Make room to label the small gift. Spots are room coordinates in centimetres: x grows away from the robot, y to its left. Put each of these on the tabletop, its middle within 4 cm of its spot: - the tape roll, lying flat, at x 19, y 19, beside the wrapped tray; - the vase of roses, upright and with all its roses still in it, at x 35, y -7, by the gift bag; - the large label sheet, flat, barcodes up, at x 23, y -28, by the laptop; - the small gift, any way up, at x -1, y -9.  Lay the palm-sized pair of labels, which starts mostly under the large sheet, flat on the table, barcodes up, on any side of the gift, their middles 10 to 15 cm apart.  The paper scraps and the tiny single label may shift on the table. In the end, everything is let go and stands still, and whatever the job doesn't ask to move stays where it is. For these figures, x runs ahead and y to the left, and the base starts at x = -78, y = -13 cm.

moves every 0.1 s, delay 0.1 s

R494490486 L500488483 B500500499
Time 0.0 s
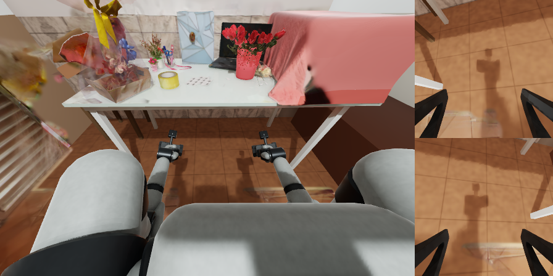C547 R589661378513569571598479503089e578606260 L448659379487567573597522497088e457605259

R487480473 L500479466
R477471466506498503500 L498467454496502498500
R467470465510497506500 L495462449492503496500
R461473473514496509500e483513453 L498449459489507492500
R460474483516495510500e479510461 L502444469487510488500
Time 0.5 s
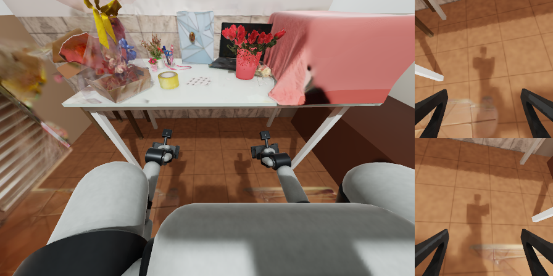C547 R578645365508558581599484502089e576610244 L449640359496574568599514491088e450605248

R459474488518495511500 L501448479489510490500
R459471491519494510500 L501455485491508492500
R466478492515495509500 L503478492494505495500
R473482494511496507500 L500494498
R483489497506497504500 L502501499
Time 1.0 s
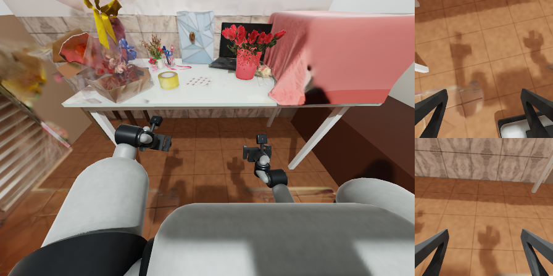C547 R562634360495534594600497506089e570612231 L448621353511581558598501480088e441600250

R491494500503498502500e494501497 L503502499
R496497501e495501499 L502503498
R496497501 L502503499
R497497501 L501502499
R497497501
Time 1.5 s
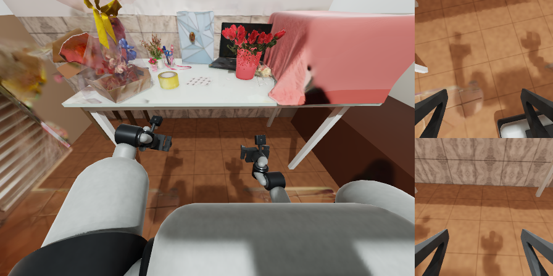C547 R560633360493532594600499507089e568612229 L449622353512581558598500479088e440600250

R498497501
R499498501
hold
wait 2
R500493500e500493500 L500493500e501494500
R500486500e500486500 L500486500e501487500
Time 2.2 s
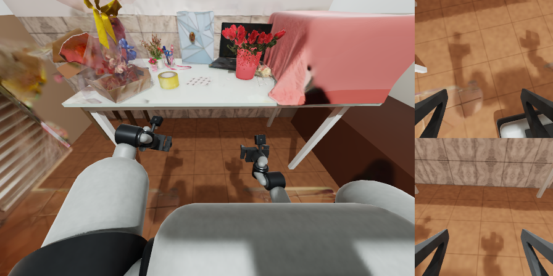C547 R559632360493532595600499508089e568611229 L449621353513581557598499478088e440598250

R500480500e500480500 L499480500e501481500
R500478500e500478500 L499478500e500479500
R500478500e500478500 L499478500e500478500
R500478500e500478500 L498478501e500479500
R500478500e500478500 L498477501e501479500
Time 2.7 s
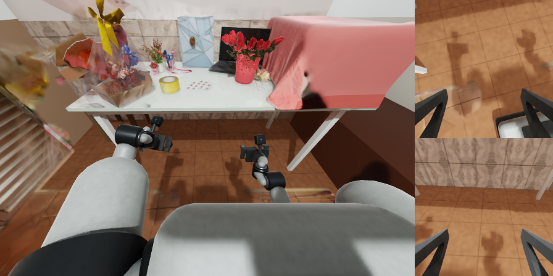C546 R558632365493532595600499508089e566611234 L448621357514581557598499478088e439599255

R500478500e500478500 L498477500e501479500
R500478500e500478500 L498477501e500478500
R500479500e500478500 L499478500e500478500
R500479500e500478500 L499477501e500479500
R500479500e500478500 L498477501e501479500
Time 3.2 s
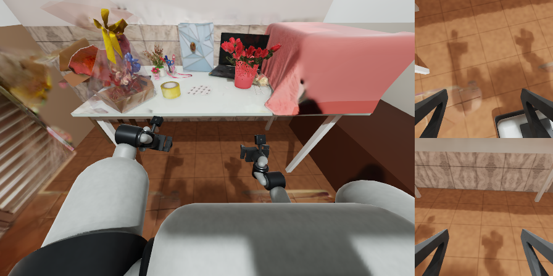C546 R555629365493531595600499508089e564609234 L445619358514581557598499478088e436597255

R500479500e500478500 L498477501e501479500
R500479500e500478500 L499478500e500479500
R500479500e500478500 L499478500e500479500
R500480499e500478500 L499477501e500479500
R500479499e500478500 L498477501e501479500
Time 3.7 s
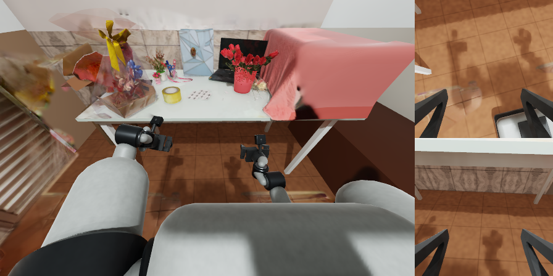C545 R561626370492531595600499509089e571606239 L451615361513581557598499479088e443593259

R500479500e500478500 L498477501e500479500
R500478500e500478500 L498477500e500478500
R500479500e500478500 L498477500e500478500
R500479500e500478500 L499477501e501479500
R500479500e500478500 L499478501e501479500
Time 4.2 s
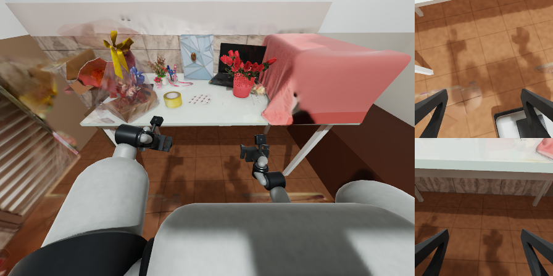C546 R557630364493531595600499508089e565610233 L447619357513581557598499478088e438597254

R500479500e500478500 L499477501e500479500
R500479500e500478500 L499477500e500478500
R500480499e500478500 L498477501e500479500
R500480499e500478500 L498477501e501479500
R500479500e500478500 L498477501e501479500
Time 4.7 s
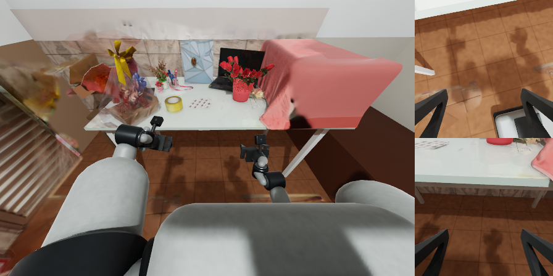C546 R559625364492531595600499508089e567605233 L449614356513581557598499478088e440592254

R500478500e500478500 L498477501e500478500
R500479500e500478500 L498477501e500478500
R500480500e500480500 L498478500e500480500
R500487500e500487500 L498486500e501487500
R500494500e500493500 L498492501e501494500
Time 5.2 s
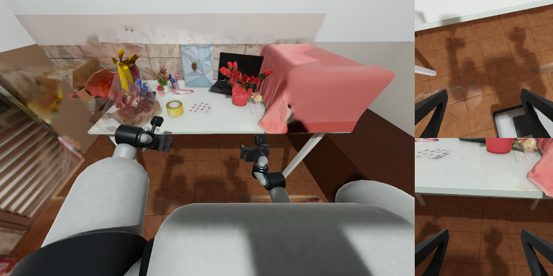C546 R555629366492531595600499508089e564610235 L445619358514581557598499478088e437597256

Re500497500 L497497501e501498500
Re500498500 L498498500e500499500
Re500499500 L497498500e500499500
L497498501
L498498501
L498498500
L498499500
B505500500
B510499500
B515499500
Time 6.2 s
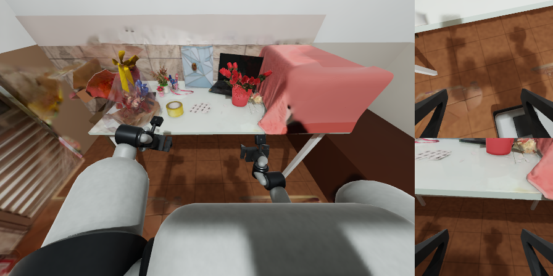C546 R554629368492531595600499508089e563609237 L444619360513581557598499479088e436596258

B518499500
B519499500
B519499500
B519498500
B519498500
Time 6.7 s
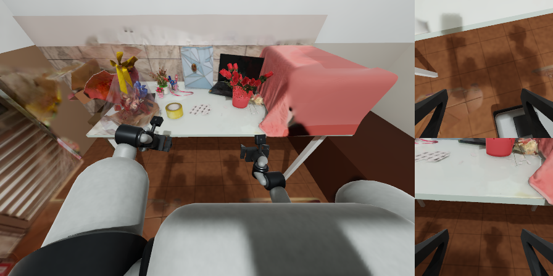C546 R553631366493531595600499507089e560611234 L443620359513581557597500478088e433598257

B519498500
B519498500
B519498500
B519498500
B519498500
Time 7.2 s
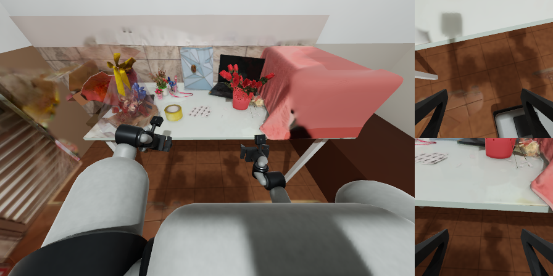C546 R555629368492531595600499508089e564609237 L445618360513581557598500479088e436596258

B518498500
B518498500
B518498500
B519498500
B519498500
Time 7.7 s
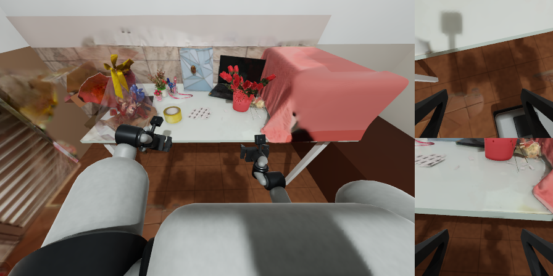C546 R556632371492531595600499508089e565612240 L446622363513581557598500479088e437600261

B519498500
B519499500
B519499500
B519499500
B519498500
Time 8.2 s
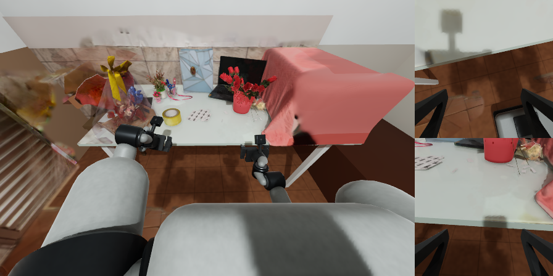C546 R553632365493531595600499508089e561612234 L443621358513581557598500478088e434599256

B519498500
B519498500
B519498500
B519498500
B519498500
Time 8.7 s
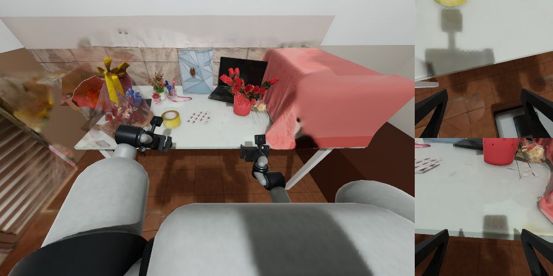C547 R553632364492531595600499509089e562612233 L443622356512581557598500479088e435599253

B519498500
B518498500
B518498500
B518498500
B519498500
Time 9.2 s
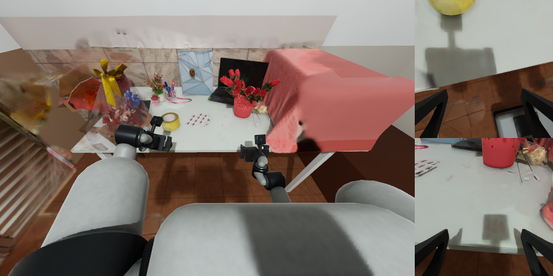C546 R555631363492531595600499509089e564611232 L444621355512581557598500479088e437599252

B519498500
B519498500
B519498500
B519499500
B519499500
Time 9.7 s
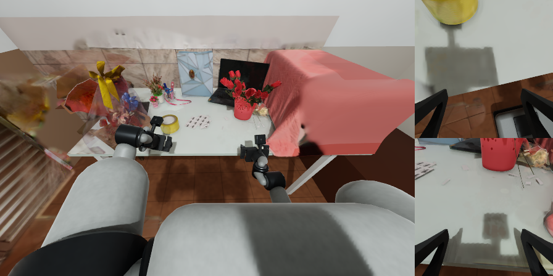C545 R556630366493531595600499508089e564610235 L446619359513581557598500478088e437597257

B519499500
B519498500
B519498500
B519498500
B519498500
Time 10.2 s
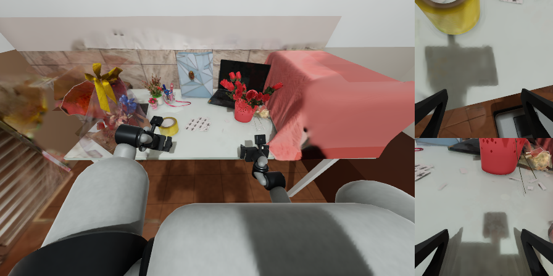C546 R553630369492531595600499508089e562610238 L443620361513581557598500479088e435597259

B519498500
B518498500
B518498500
B518498500
B519498500
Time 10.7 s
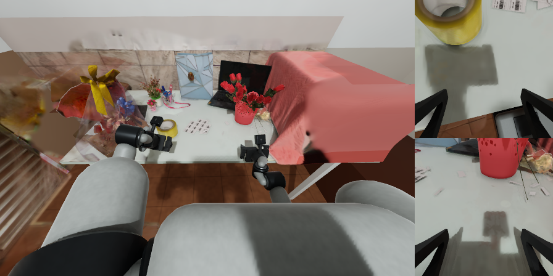C547 R556632363492531595600499508089e564612232 L445622356513581557598500479088e437600253

B519498500
B519498500
B519498500
B519498500
B519499500
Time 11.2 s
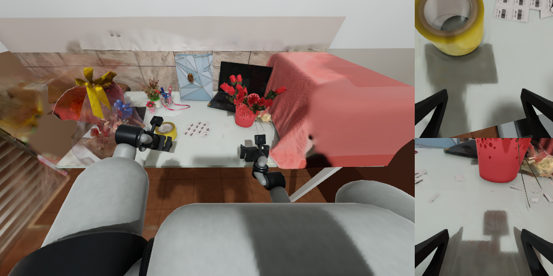C546 R555632365492531595600499509089e564612234 L445622357513581557598500479088e436600255

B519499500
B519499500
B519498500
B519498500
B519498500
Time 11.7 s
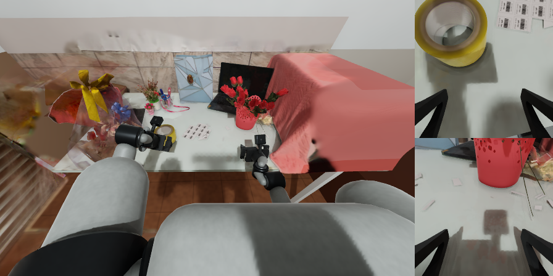C546 R555631364492531595600499509089e564611233 L445621356512581557598500479088e437599253

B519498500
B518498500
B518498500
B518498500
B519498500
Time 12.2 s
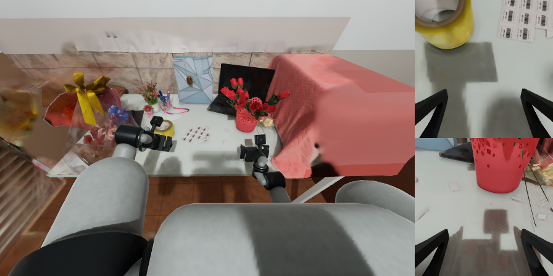C546 R554626363493531595600499508089e562606232 L444616356513581557598500478088e435594254

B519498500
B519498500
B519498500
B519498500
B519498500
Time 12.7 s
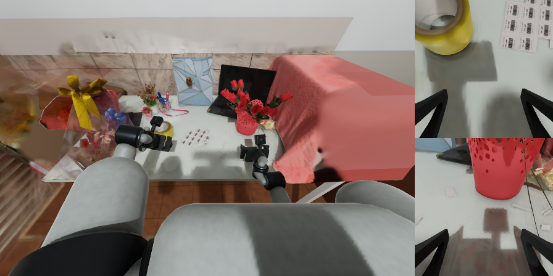C546 R557633365492531595600499509089e566613234 L447623357513581557598500479088e439600255

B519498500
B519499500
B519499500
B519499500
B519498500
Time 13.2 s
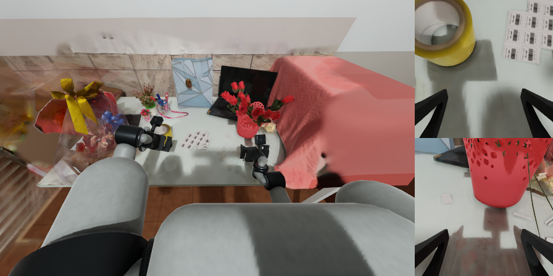C546 R558630370492531595600499508089e567610239 L448620363513581557598500479088e439598260

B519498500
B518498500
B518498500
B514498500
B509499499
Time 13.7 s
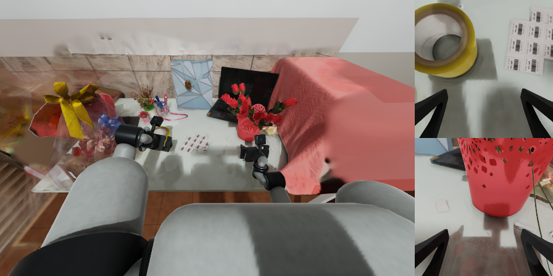C547 R552634364494531595600499506089e558614232 L442624358514581557597500477088e432601255

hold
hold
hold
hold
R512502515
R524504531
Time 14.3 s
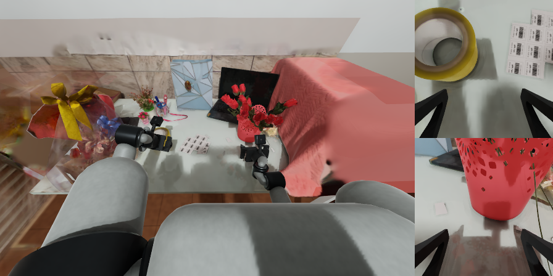C547 R553635364494532595600499507089e559614234 L442624357514581557597500477088e431601255

R522501540
R509495540
R500495526503498502500
R499496513503497502500
R499499505503497501500
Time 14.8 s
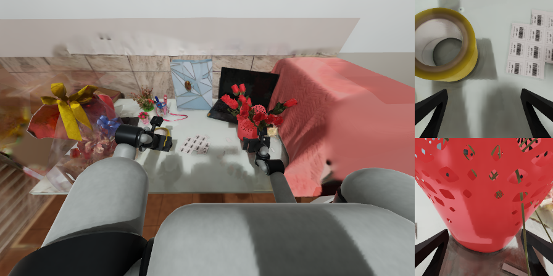C547 R559635378492529595600499508089e560614246 L442624357514581557597500477088e431601255

R500502505502498501500
R500499506502498501500
R500498506503498501500
R498498505503496500500
R497499505501495500500
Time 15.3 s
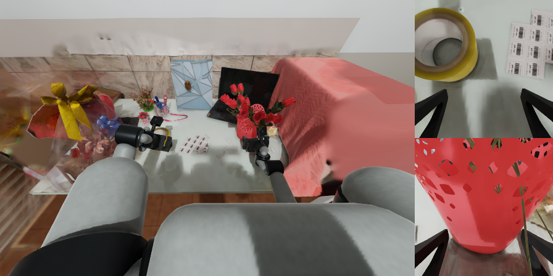C547 R558636380488525596599500512089e561613248 L442624357514581557597500477088e431601255

R496498505500494501500
R496498505500493501500
R494499506500492500500
R492499508501491500500
R488498510501490500500
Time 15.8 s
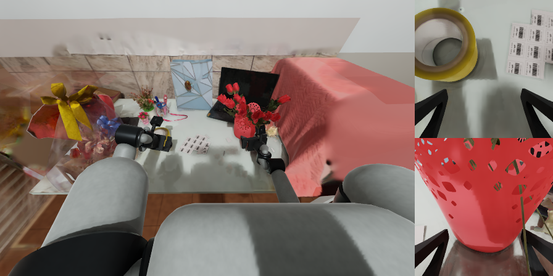C547 R555636383476525594597500525089e564612251 L442624357514581557597500477088e431601255

R486498511500489500500
R482497512500487500500
R478497513501486500500
R477497514501486500500
R476497513500486500500
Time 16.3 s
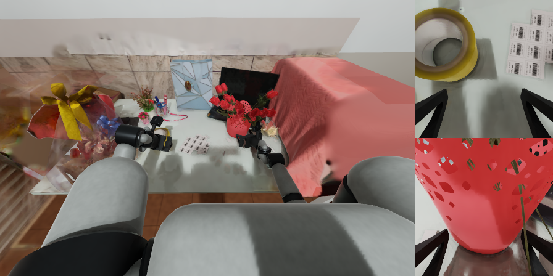C547 R546636389457525587589500545089e567609259 L442624357514581557597500477088e431601255

R475497513500486500500
R473496514501486500500
R470497515500487500500
R464496515500488500500
R460495515501493500500
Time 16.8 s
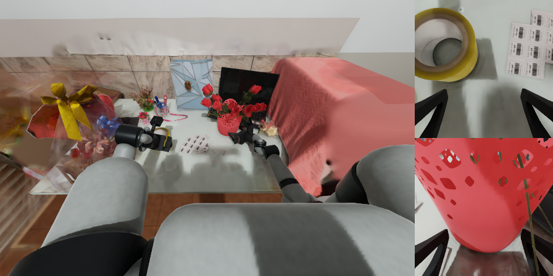C547 R533637396439526575577501563089e566604271 L442624357514581557597500477088e431601255

R459494514
R458495513501501501500
R460496513501503501500
R461496513501504500500
R460496513501504500500
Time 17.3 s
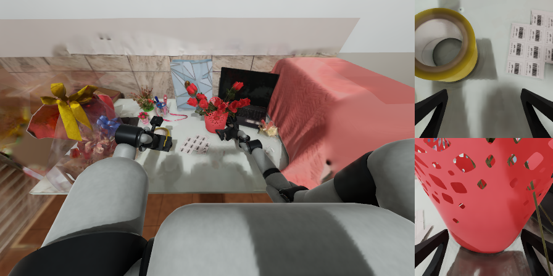C547 R514637402440526575578500562089e556600280 L442624357514581557597500477088e431601255

R459495514501506501500
R459495514500507501500
R459495513500507500500
R462493513501507500500
R477493509501504501500
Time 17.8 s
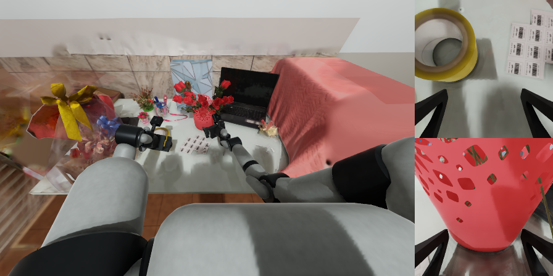C547 R495637408449526582585500553089e543595288 L442624357514581557597500477088e431601255

R493493505
R502496503
R503500501
R503500501
R503500501
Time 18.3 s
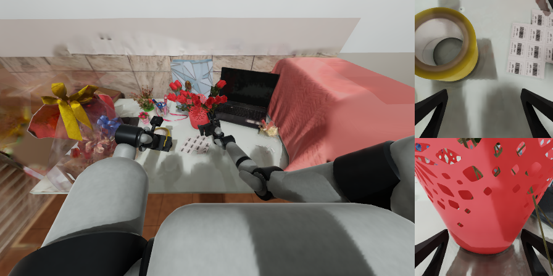C547 R492635410449525583585501552089e540593290 L442624357514581557597500477088e431601255

hold
hold
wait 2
R511498484
R521496467
R538502456497505500500
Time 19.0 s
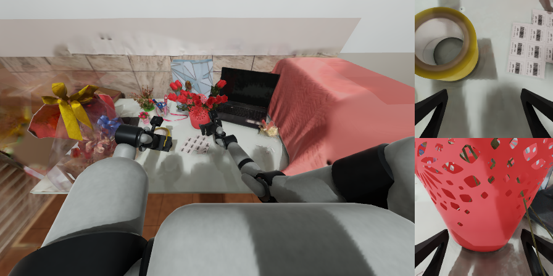C547 R496629406449522583585499552089e544598283 L442624357514581557597500477088e432601255

R551513453493511499500
R554509465492516499500
R549503477491518500500
R550499485492520501500
R554495488493521501500
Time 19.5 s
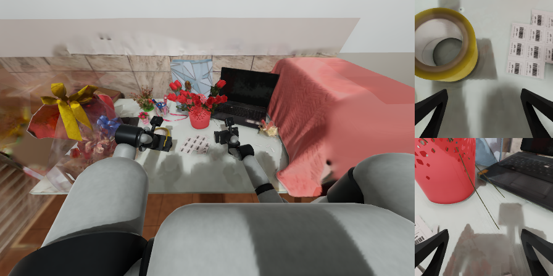C547 R524632391476534591597502525089e552610264 L442624357514581557597500477088e431601255

R552500485491520501500
R550501484491520502500
R549497486492521502500e475503491
R549496486492521501500e469501496
R549496486492521501500
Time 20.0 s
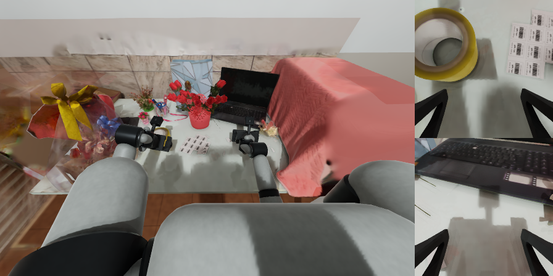C547 R552632384511548587599502487089e547612259 L442624357514581557597500477088e432601255

R528497491496512502500e489498502 Le501500500
R529496492496512501500
R543499493493517501500
R559497495493521502500
R547495505495517502500
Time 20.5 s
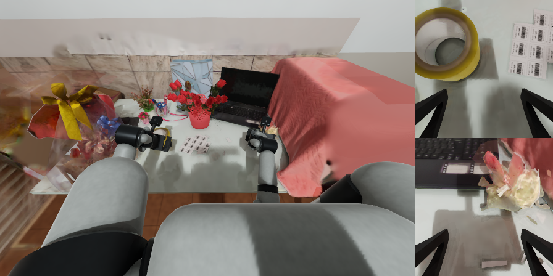C547 R577633378536557574590499457089e540610264 L441624357513581557597500477088e432602255

R535499509496512503500e480482532
R516500507498506503500e482487521
R499498505500501503500
R491499504
R493501502
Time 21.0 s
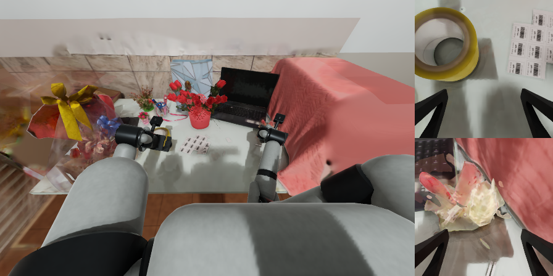C547 R588633380544561566584498446089e536606273 L441624357513581557597500477088e432602255

R494499502
R494499502
R495500501
R497499501
hold
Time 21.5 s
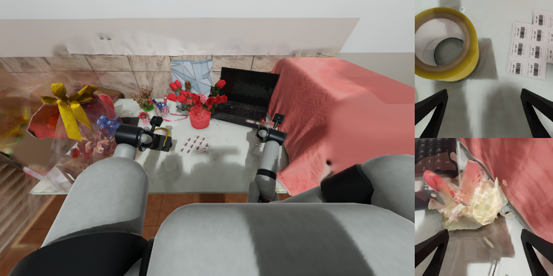C547 R586633380543561567584499446089e536605273 L441624357513581557597500477088e432602255

hold
hold
R504503512501499500500
R508507524502498499500
R513508527
R514506524e498482524
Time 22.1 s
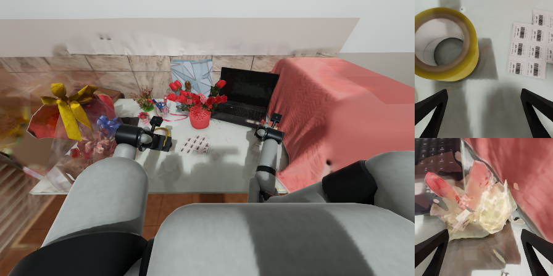C547 R588637387542561568585500448089e537603278 L441624357513581557597500477088e432602255

R512506520e495482522
R508506517
R503502511501499500460
R505497503501500500460
R505497500501500499460
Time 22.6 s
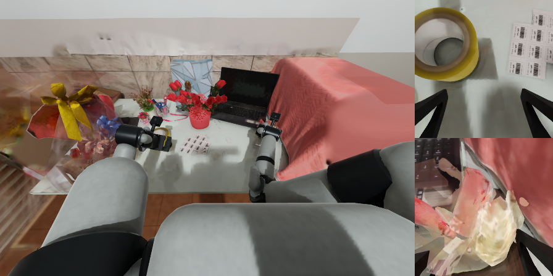C547 R590640394541560568586500449063e538598285 L441624357513581557597500477088e432602255

R505498499501500499460
R505498499501500499460
R504497500501501499460
R499490493
R493483485
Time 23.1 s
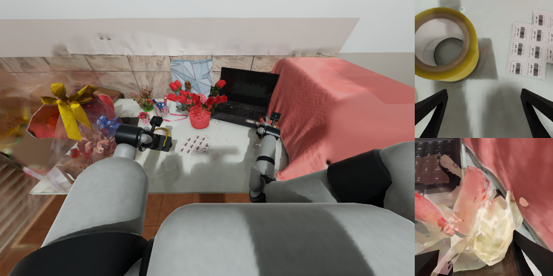C547 R592638393542559569585500448063e537598284 L441624357513581557597500477088e432602255

R487482484e479505487
R485485485e480503489
R491493491
R496499497
R499502499
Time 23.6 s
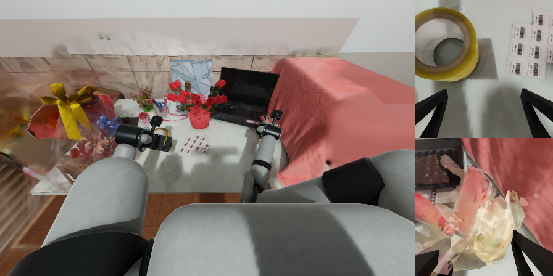C547 R587632388542559569585500448062e531600280 L441624357513581557597500477088e432602255

R499501499
R499501499
R499501499
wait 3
R490500495500493500490
R480500491500486500490
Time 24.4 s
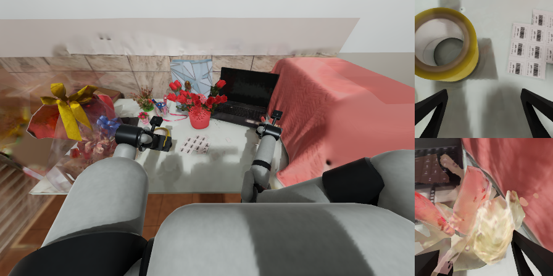C547 R585632387539559570587501451062e533602277 L441624357513581557597500477088e432602255

R474500485499481499490
R474502480499479499490
R471501480500478499490
R470502480500478499490
R467501482500477499490
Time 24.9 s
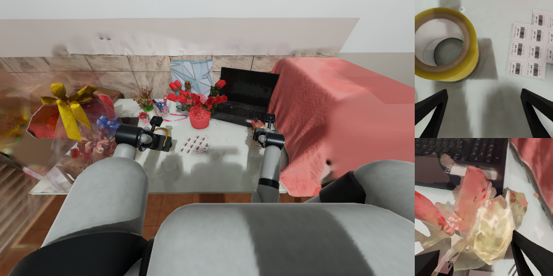C547 R570632380511559580599500486062e541610263 L441624357513581557597500477088e432602255

R467500482500477499490
R467500482500477500490
R467500482500477500490
R466500481500477499490
R464498480500477499490
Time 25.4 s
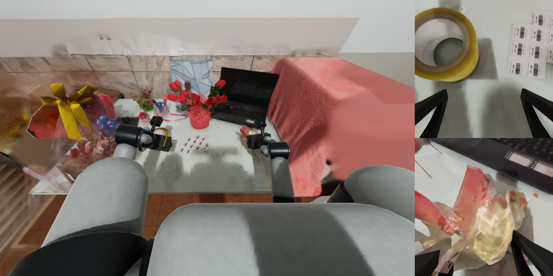C547 R553633371479560577596500526061e555613251 L441624357513581557597500477088e432602255

R462497478501476500490
R462497477501476500490
R461499474500477500490
R459499473500477500490
R458498471501476500490e530490494
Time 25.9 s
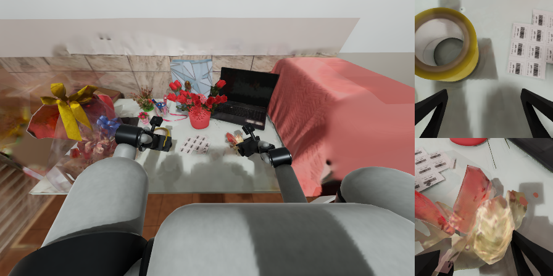C547 R533632360450560563578500562061e568612245 L441624357513581557597500477088e432602255

R457498469501476500490e530488498
R458498468501476500490
R457495469501476500490
R457495468501477500490
R457495469501477500490
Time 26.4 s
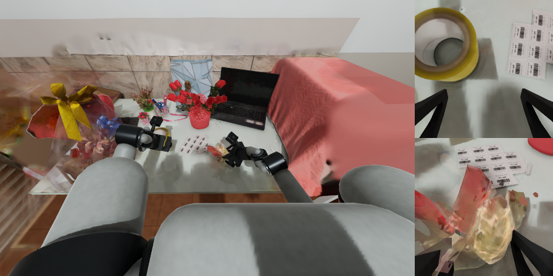C547 R510633343428559536546501589061e578607244 L441624357513581557597500477088e432602255

R465502474501481500490e514489513
R472510479501486499490e510491512
R484520485500493499490
R489520492
R498512499501501499528
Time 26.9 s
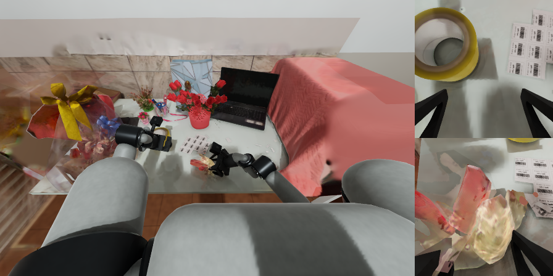C547 R497638334422559520525500597061e581605248 L441624357513581557597500477088e432602255

R498504499500501500528
R499498501501501500524
R500498502501501500506
R499498501
R499498501
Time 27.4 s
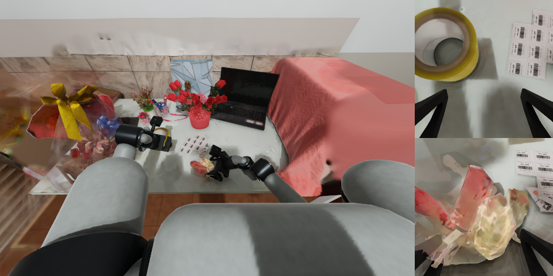C547 R497640333422560520526501597087e581605247 L441624357513581557597500477088e432602255

R499498500
hold
hold
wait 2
R512492497 L499500515499500500487
R524485494 L497500530499500500487
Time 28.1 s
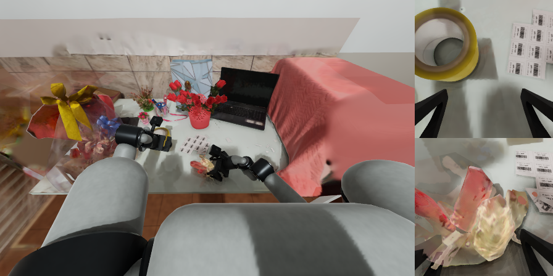C547 R497638333422558521526500597087e583604246 L442625358514582556597499477083e432601257

R522490496 L494496526500499501492
R522494493 L494494528501499501481
R527490491498498501500e524485492 L497501532499499501481
R531489495e526482494 L494500533500499501490
R530495500499498499500 L496502527501499501495e497486519
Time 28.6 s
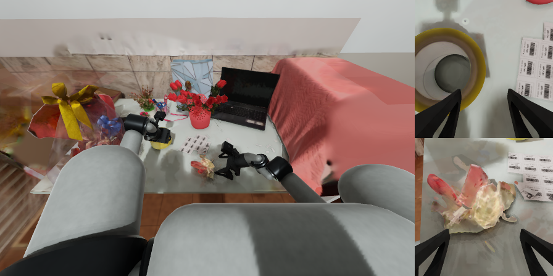C547 R511632331422559521526499597087e590600243 L441626373514583554597499477055e432596268

R530497504499497500500 L497512520501499501495e498490512
R531500506499497499500 L498517513
R526504505498498499500 L497516509
R520505504498498500500e512487505 L498513507
R517503504e512487506 L499511506
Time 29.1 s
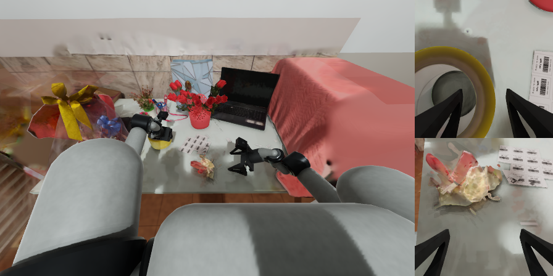C547 R522630334421558518522500598087e597595242 L441634379514583554597499477051e432593273

R517502506499499499500 L498510504
R511499506 L498506502
R505500502 L498503500499499500460
R502500500 L498503499499499500460
R503500500 L499503499499500500463
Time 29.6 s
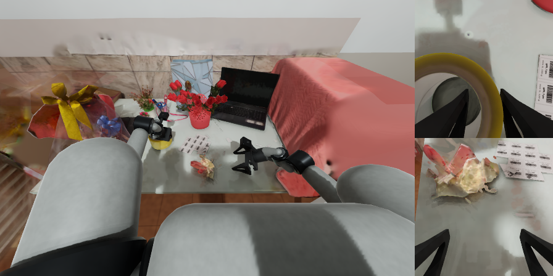C547 R526631335421559518522499598087e599593243 L441635381513582555597500478029e433593274

R503500500 L499503498499500500472
R502500500 L499503498499500500472
R502500501 L499503498499500500472
L499499498
L499496499
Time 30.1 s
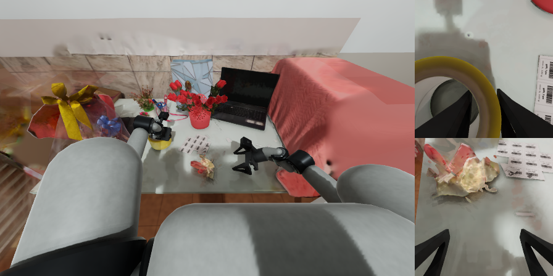C547 R526631335421559517521500598087e600592244 L441635381513582555597500478029e433593274

L499493499
Re506493504 L499490499
Re506492504 L499488500
L499487502
R498500499 L500488503
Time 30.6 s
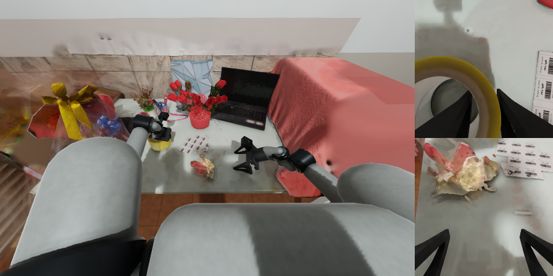C547 R527631336421559517521500598087e601591244 L441635379513584553597499478029e432593274

L500490503
L499490503
L499490504
L499490504
L499491504
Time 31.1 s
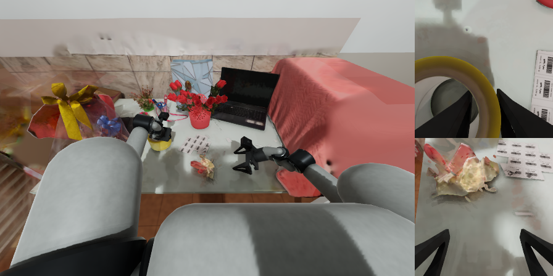C547 R527631335421559517521500598087e601591244 L441635379513584553597499478029e432593274

L499491503
L499494503
L499497501
hold
hold
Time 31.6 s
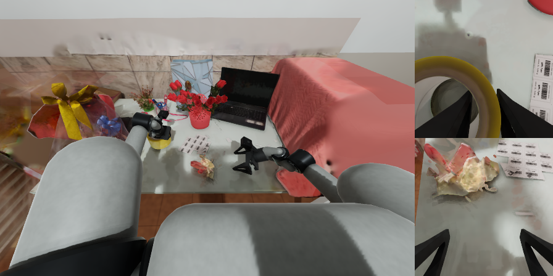C547 R527631335421559517521500598087e601591244 L441632380513583554597499478029e432592275

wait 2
L491500502
L481501504
L480504505
L485506504
L495508501
L499506501
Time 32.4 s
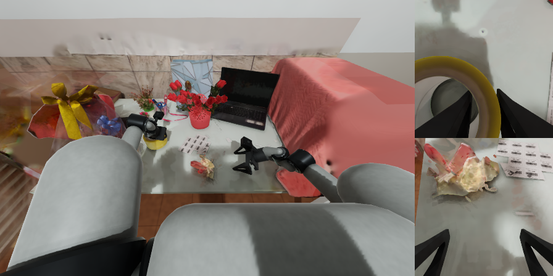C547 R527631335421559517521500598087e601591244 L434635382513583554598499478029e430590275

L501504500501500501522
L500503499500500501522
L500503499499500501520
L500503499499500500505
hold
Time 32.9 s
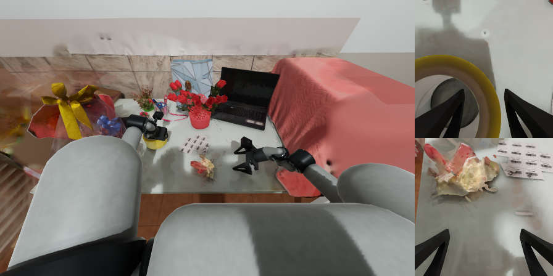C547 R527631335421559517521500598087e601591244 L434635382513583555598499478047e429590275

L501502499
L500502499
hold
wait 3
L501481497
L500462495
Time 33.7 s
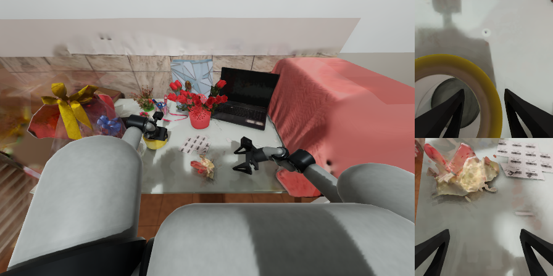C547 R527631335421559517521500598087e601591244 L434635381513584553598499478048e430590275

L521460498500505501495
L540470500499510501495
L559497498498512500487
L560515498498511500490
L549523498498508500490
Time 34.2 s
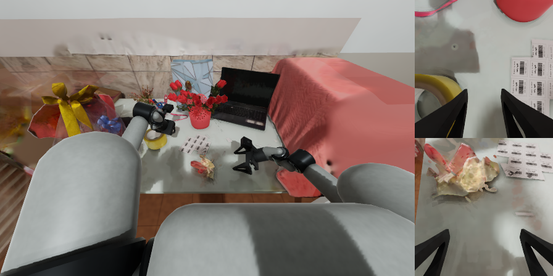C547 R527631335421559517521500598087e601591244 L455627379520585548593499463035e430588278

L534520500499505501494
L512508503e503499503
L503501502e498496501
L499496502
L497496502
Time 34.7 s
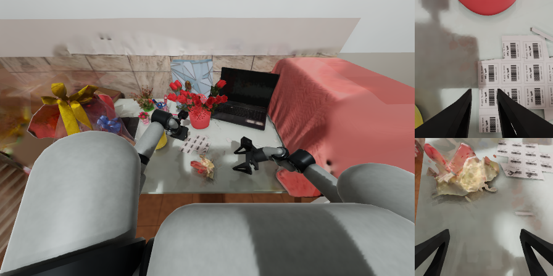C547 R527631335421559517521500598087e601591244 L464633378522586546591499459030e434590279

L498498501
L498498501
L498498500
hold
hold
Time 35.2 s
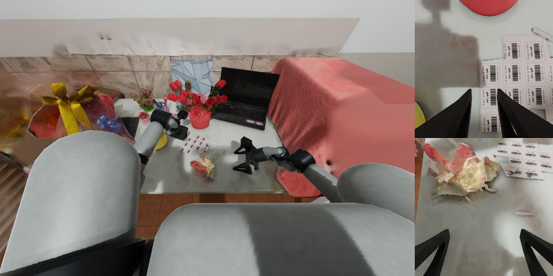C547 R527631335421559517521500598087e601591244 L464633378521586547591500459030e434590280

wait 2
L501509503
L502518505
L502520504
L504510502
L503508501
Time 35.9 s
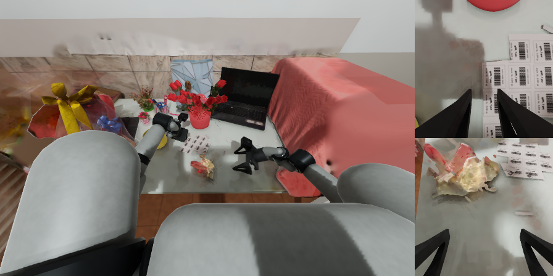C547 R527631335421559517521500598087e601591244 L463638380521586547591500460030e435590280

L502509501
L502511500
L502510500
L503506500
L503506499
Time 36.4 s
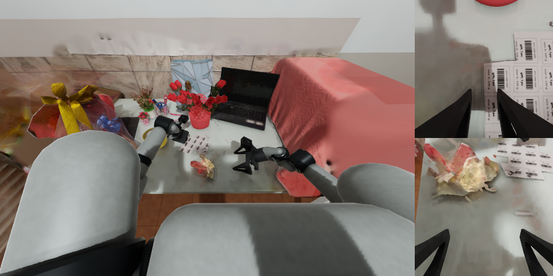C547 R527631335421559517521500598087e601591244 L463642381520586547592500460030e436590280

L503506499
L503508499
L503508499
L503505499500500499470
L503503498499500499470
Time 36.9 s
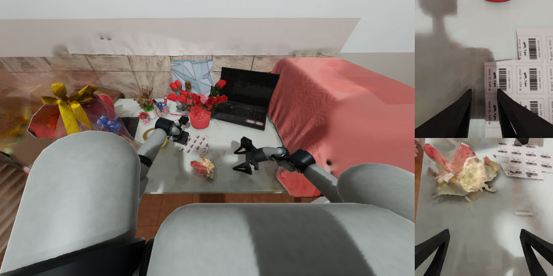C547 R527631335421559517521500598087e601591244 L464644381521585548592500460016e436591280

L502503497499500500485
L502503497499500500492
L502503497499501500492
L502503497499501500492
L501502498
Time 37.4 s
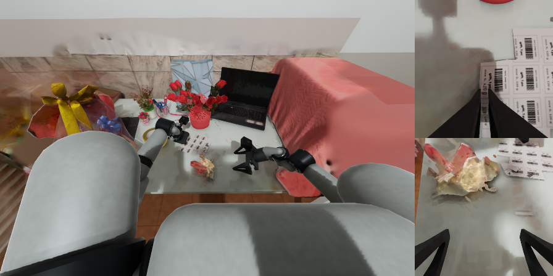C547 R527631335421559517521500598087e601591244 L464644382521585548592501460008e436591280

L501502498
L501502498
L501502498
L502502498
L502502498
L501502498
L501501499
L501501499
L502501499
L501501499
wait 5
L499490499
L497479500
L498465498504499498492
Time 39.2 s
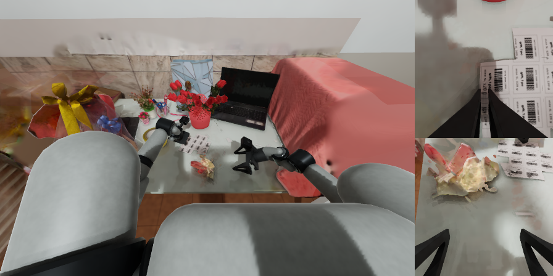C547 R527631335421559517521500598087e601591244 L465643379521587545591499459008e436592279

L496452501510499497492
L496448500513498497492
L496451495512498498492
L504453494512499497492
L507453495512499497492
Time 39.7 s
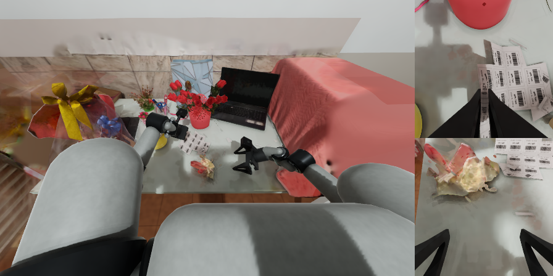C547 R527631335421559517521500598087e601591244 L468623375529577558591498458008e433595272

L513454496512500497492
L518455497512500497492e502503496
L519458498511500497492e502501499
L514462500510499498492
L506473503507499499492
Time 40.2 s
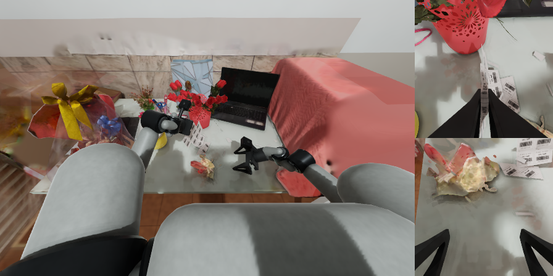C547 R527631335421559517521500598087e601591244 L477607371535566567589498455008e434597269

L499484504504499500492
L495489505503498501492
L495489505503498501492
L494489505503498501492
L493489505503498501492
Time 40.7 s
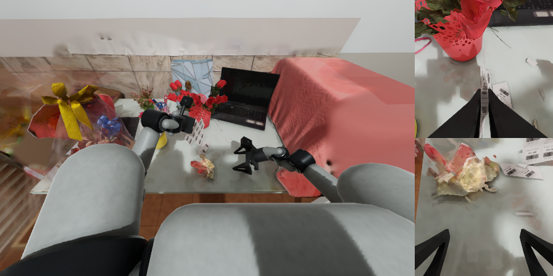C547 R527631335421559517521500598087e601591244 L479605371536564568589498455008e435598269

L496492504
L498493503
L499495501
L499497501
L499498501
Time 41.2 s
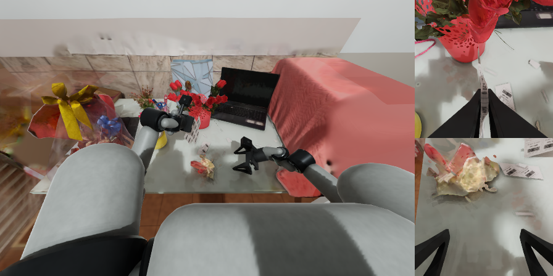C547 R527631335421559517521500598087e601591244 L477604372534563569590499456008e435598269

hold
hold
hold
hold
hold
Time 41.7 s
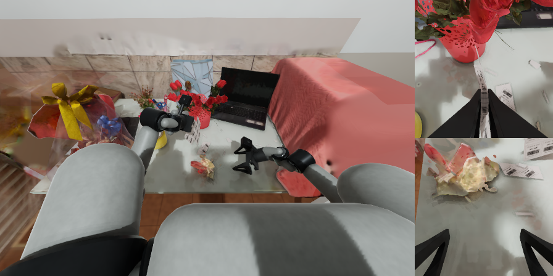C547 R527631335421559517521500598087e601591244 L477603372534563569590499456008e435598269

hold
hold
hold
hold
hold
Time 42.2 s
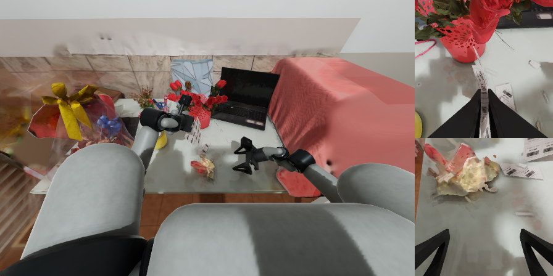C547 R527631335421559517521500598087e601591244 L477603372534563569590499456008e435598269

hold
hold
hold
hold
hold
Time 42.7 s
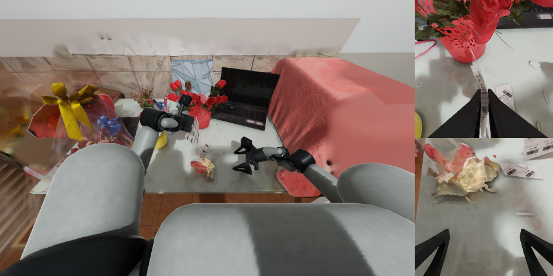C547 R527631335421559517521500598087e601591244 L477603372534563569590499456008e435598269

hold
hold
hold
hold
hold
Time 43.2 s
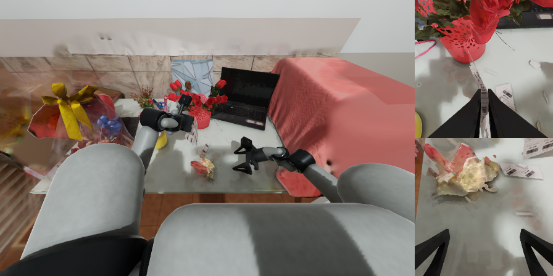C547 R527631335421559517521500598087e601591244 L477603372534563569590499456008e435598269

hold
hold
hold
hold
hold
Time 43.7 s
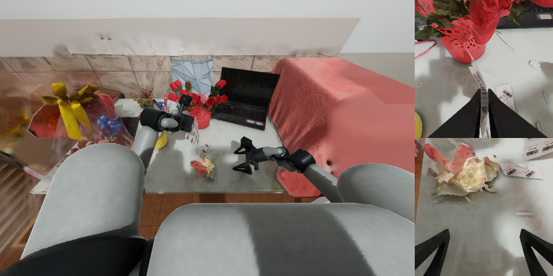C547 R527631335421559517521500598087e601591244 L477603372534563569590499456008e435598269

hold
hold
hold
hold
hold
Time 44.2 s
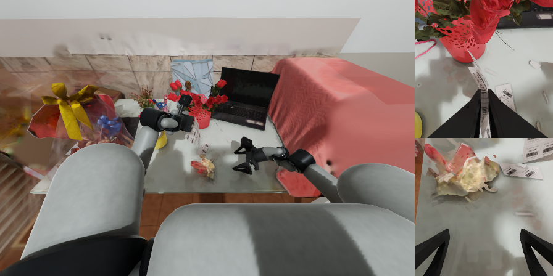C547 R527631335421559517521500598087e601591244 L477603372534563569590499456008e437598271

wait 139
L518499502
L536499504498500501492
L551497505497501501492
L550494508498500501492
L552494508498500501492
L553495508498500501492
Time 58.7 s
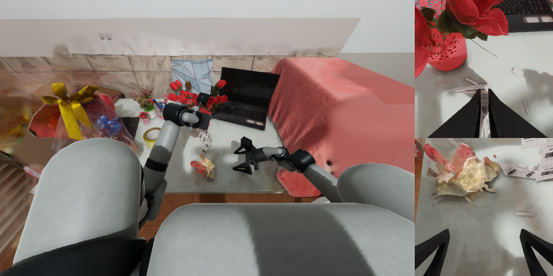C547 R527631335421559517521500598087e601591244 L500603374534567566589499455008e452599279

L553494508498500501492
L553495507498500501492e553496515
L554495507498501502492e554493513
L558495505497502500492
L557496504496501500492
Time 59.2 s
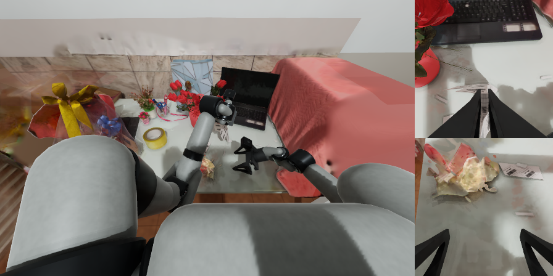C547 R527631335421559517521500598087e601591244 L527603377533571562589499454008e476596286

L554494507498500501492
L555492507498501501492
L554492507e546475506
L548492506499500501492e543476503
L548493502498502499492
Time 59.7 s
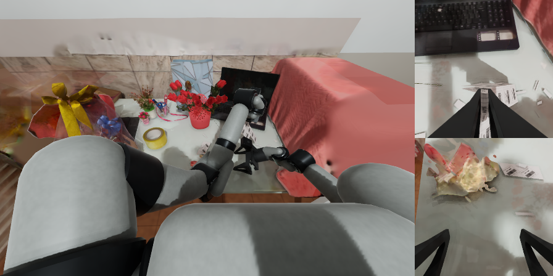C547 R527631335421559517521500598087e601591244 L552602380530575559589501454008e494587291

L521507504495501501492
L497519506493500503492
L478526511493499504492
L476527511494500504492e492496507
L471526514496500504492e489498507
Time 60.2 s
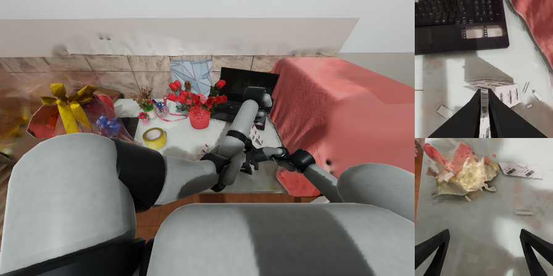C547 R527631335421559517521500598087e601591244 L553610383528581551589499454008e498581294

L470525515496500503492
L469528515497500502492
L467528516
L470529514
L471530513
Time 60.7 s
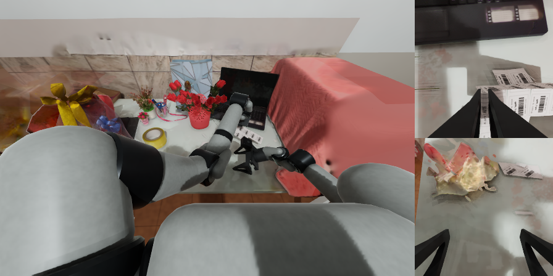C547 R527631335421559517521500598087e601591244 L539624391526584548589499453008e491580298

L474531512
L476531511
L478527510
L480522509
L483516509
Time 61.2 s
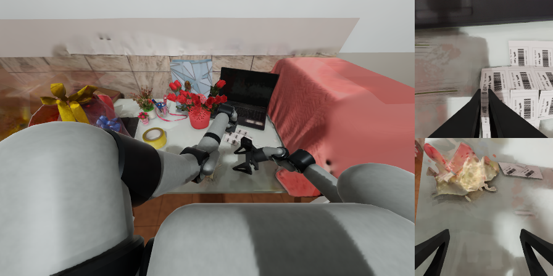C547 R527631335421559517521500598087e601591244 L528639396526584547589499454008e485580300

L485513508e496488508
L491506505e497491506
L496501502
hold
hold
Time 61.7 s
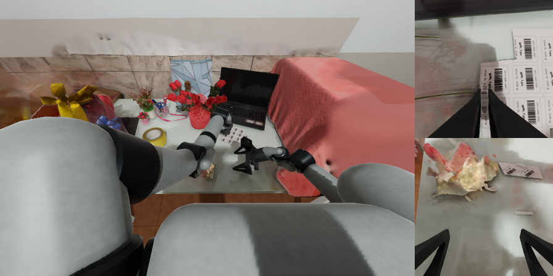C547 R527631335421559517521500598087e601591244 L524643398525585547588500453008e484578301

hold
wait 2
L500499500499500500518
L500499500499500500518
L500499500500500500515
hold
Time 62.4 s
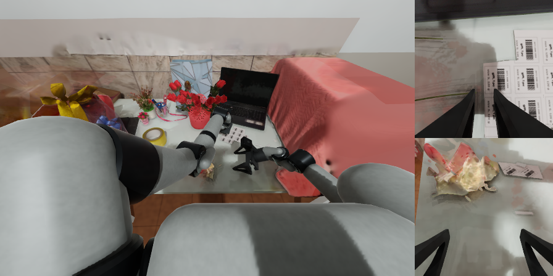C547 R527631335421559517521500598087e601591244 L523643399524585547589500454023e483579301

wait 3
L497485495
L494470489
L484468474502500500509
L473476460503499500509
L468490448501499500511
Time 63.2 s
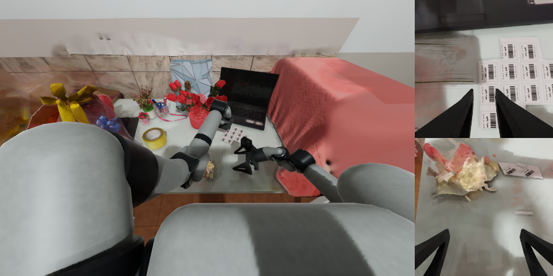C547 R527631335421559517521500598087e601591244 L521626390529581551588499452029e476588294

L466495448501499501508
L475493458501499501508
L482493467501499500506
L490497482
L495501493
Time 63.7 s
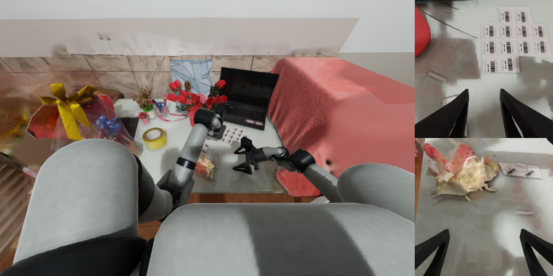C547 R527631335421559517521500598087e601591244 L510623372529580553589498454037e465601280

L498502498
hold
hold
hold
hold
hold
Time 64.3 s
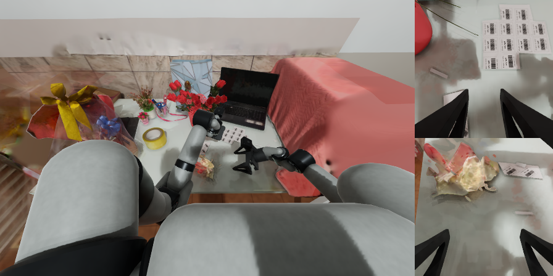C547 R527631335421559517521500598087e601591244 L509623371528580552589499454037e465602279

hold
hold
hold
hold
hold
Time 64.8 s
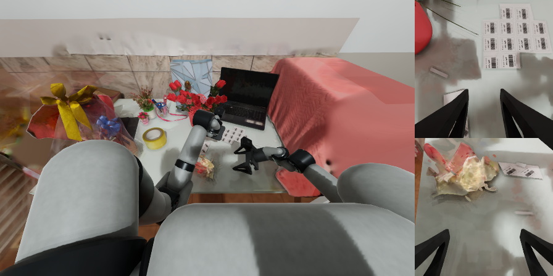C547 R527631335421559517521500598087e601591244 L509623371528581552589499454037e465602279

hold
hold
hold
hold
hold
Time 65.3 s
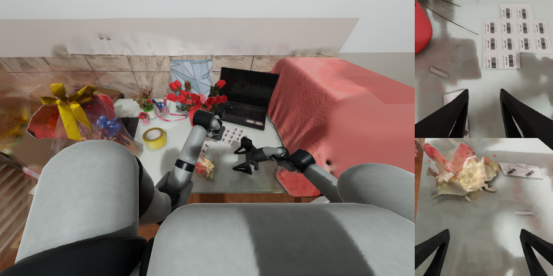C547 R527631335421559517521500598087e601591244 L509623371528581552589499454037e465602279

done
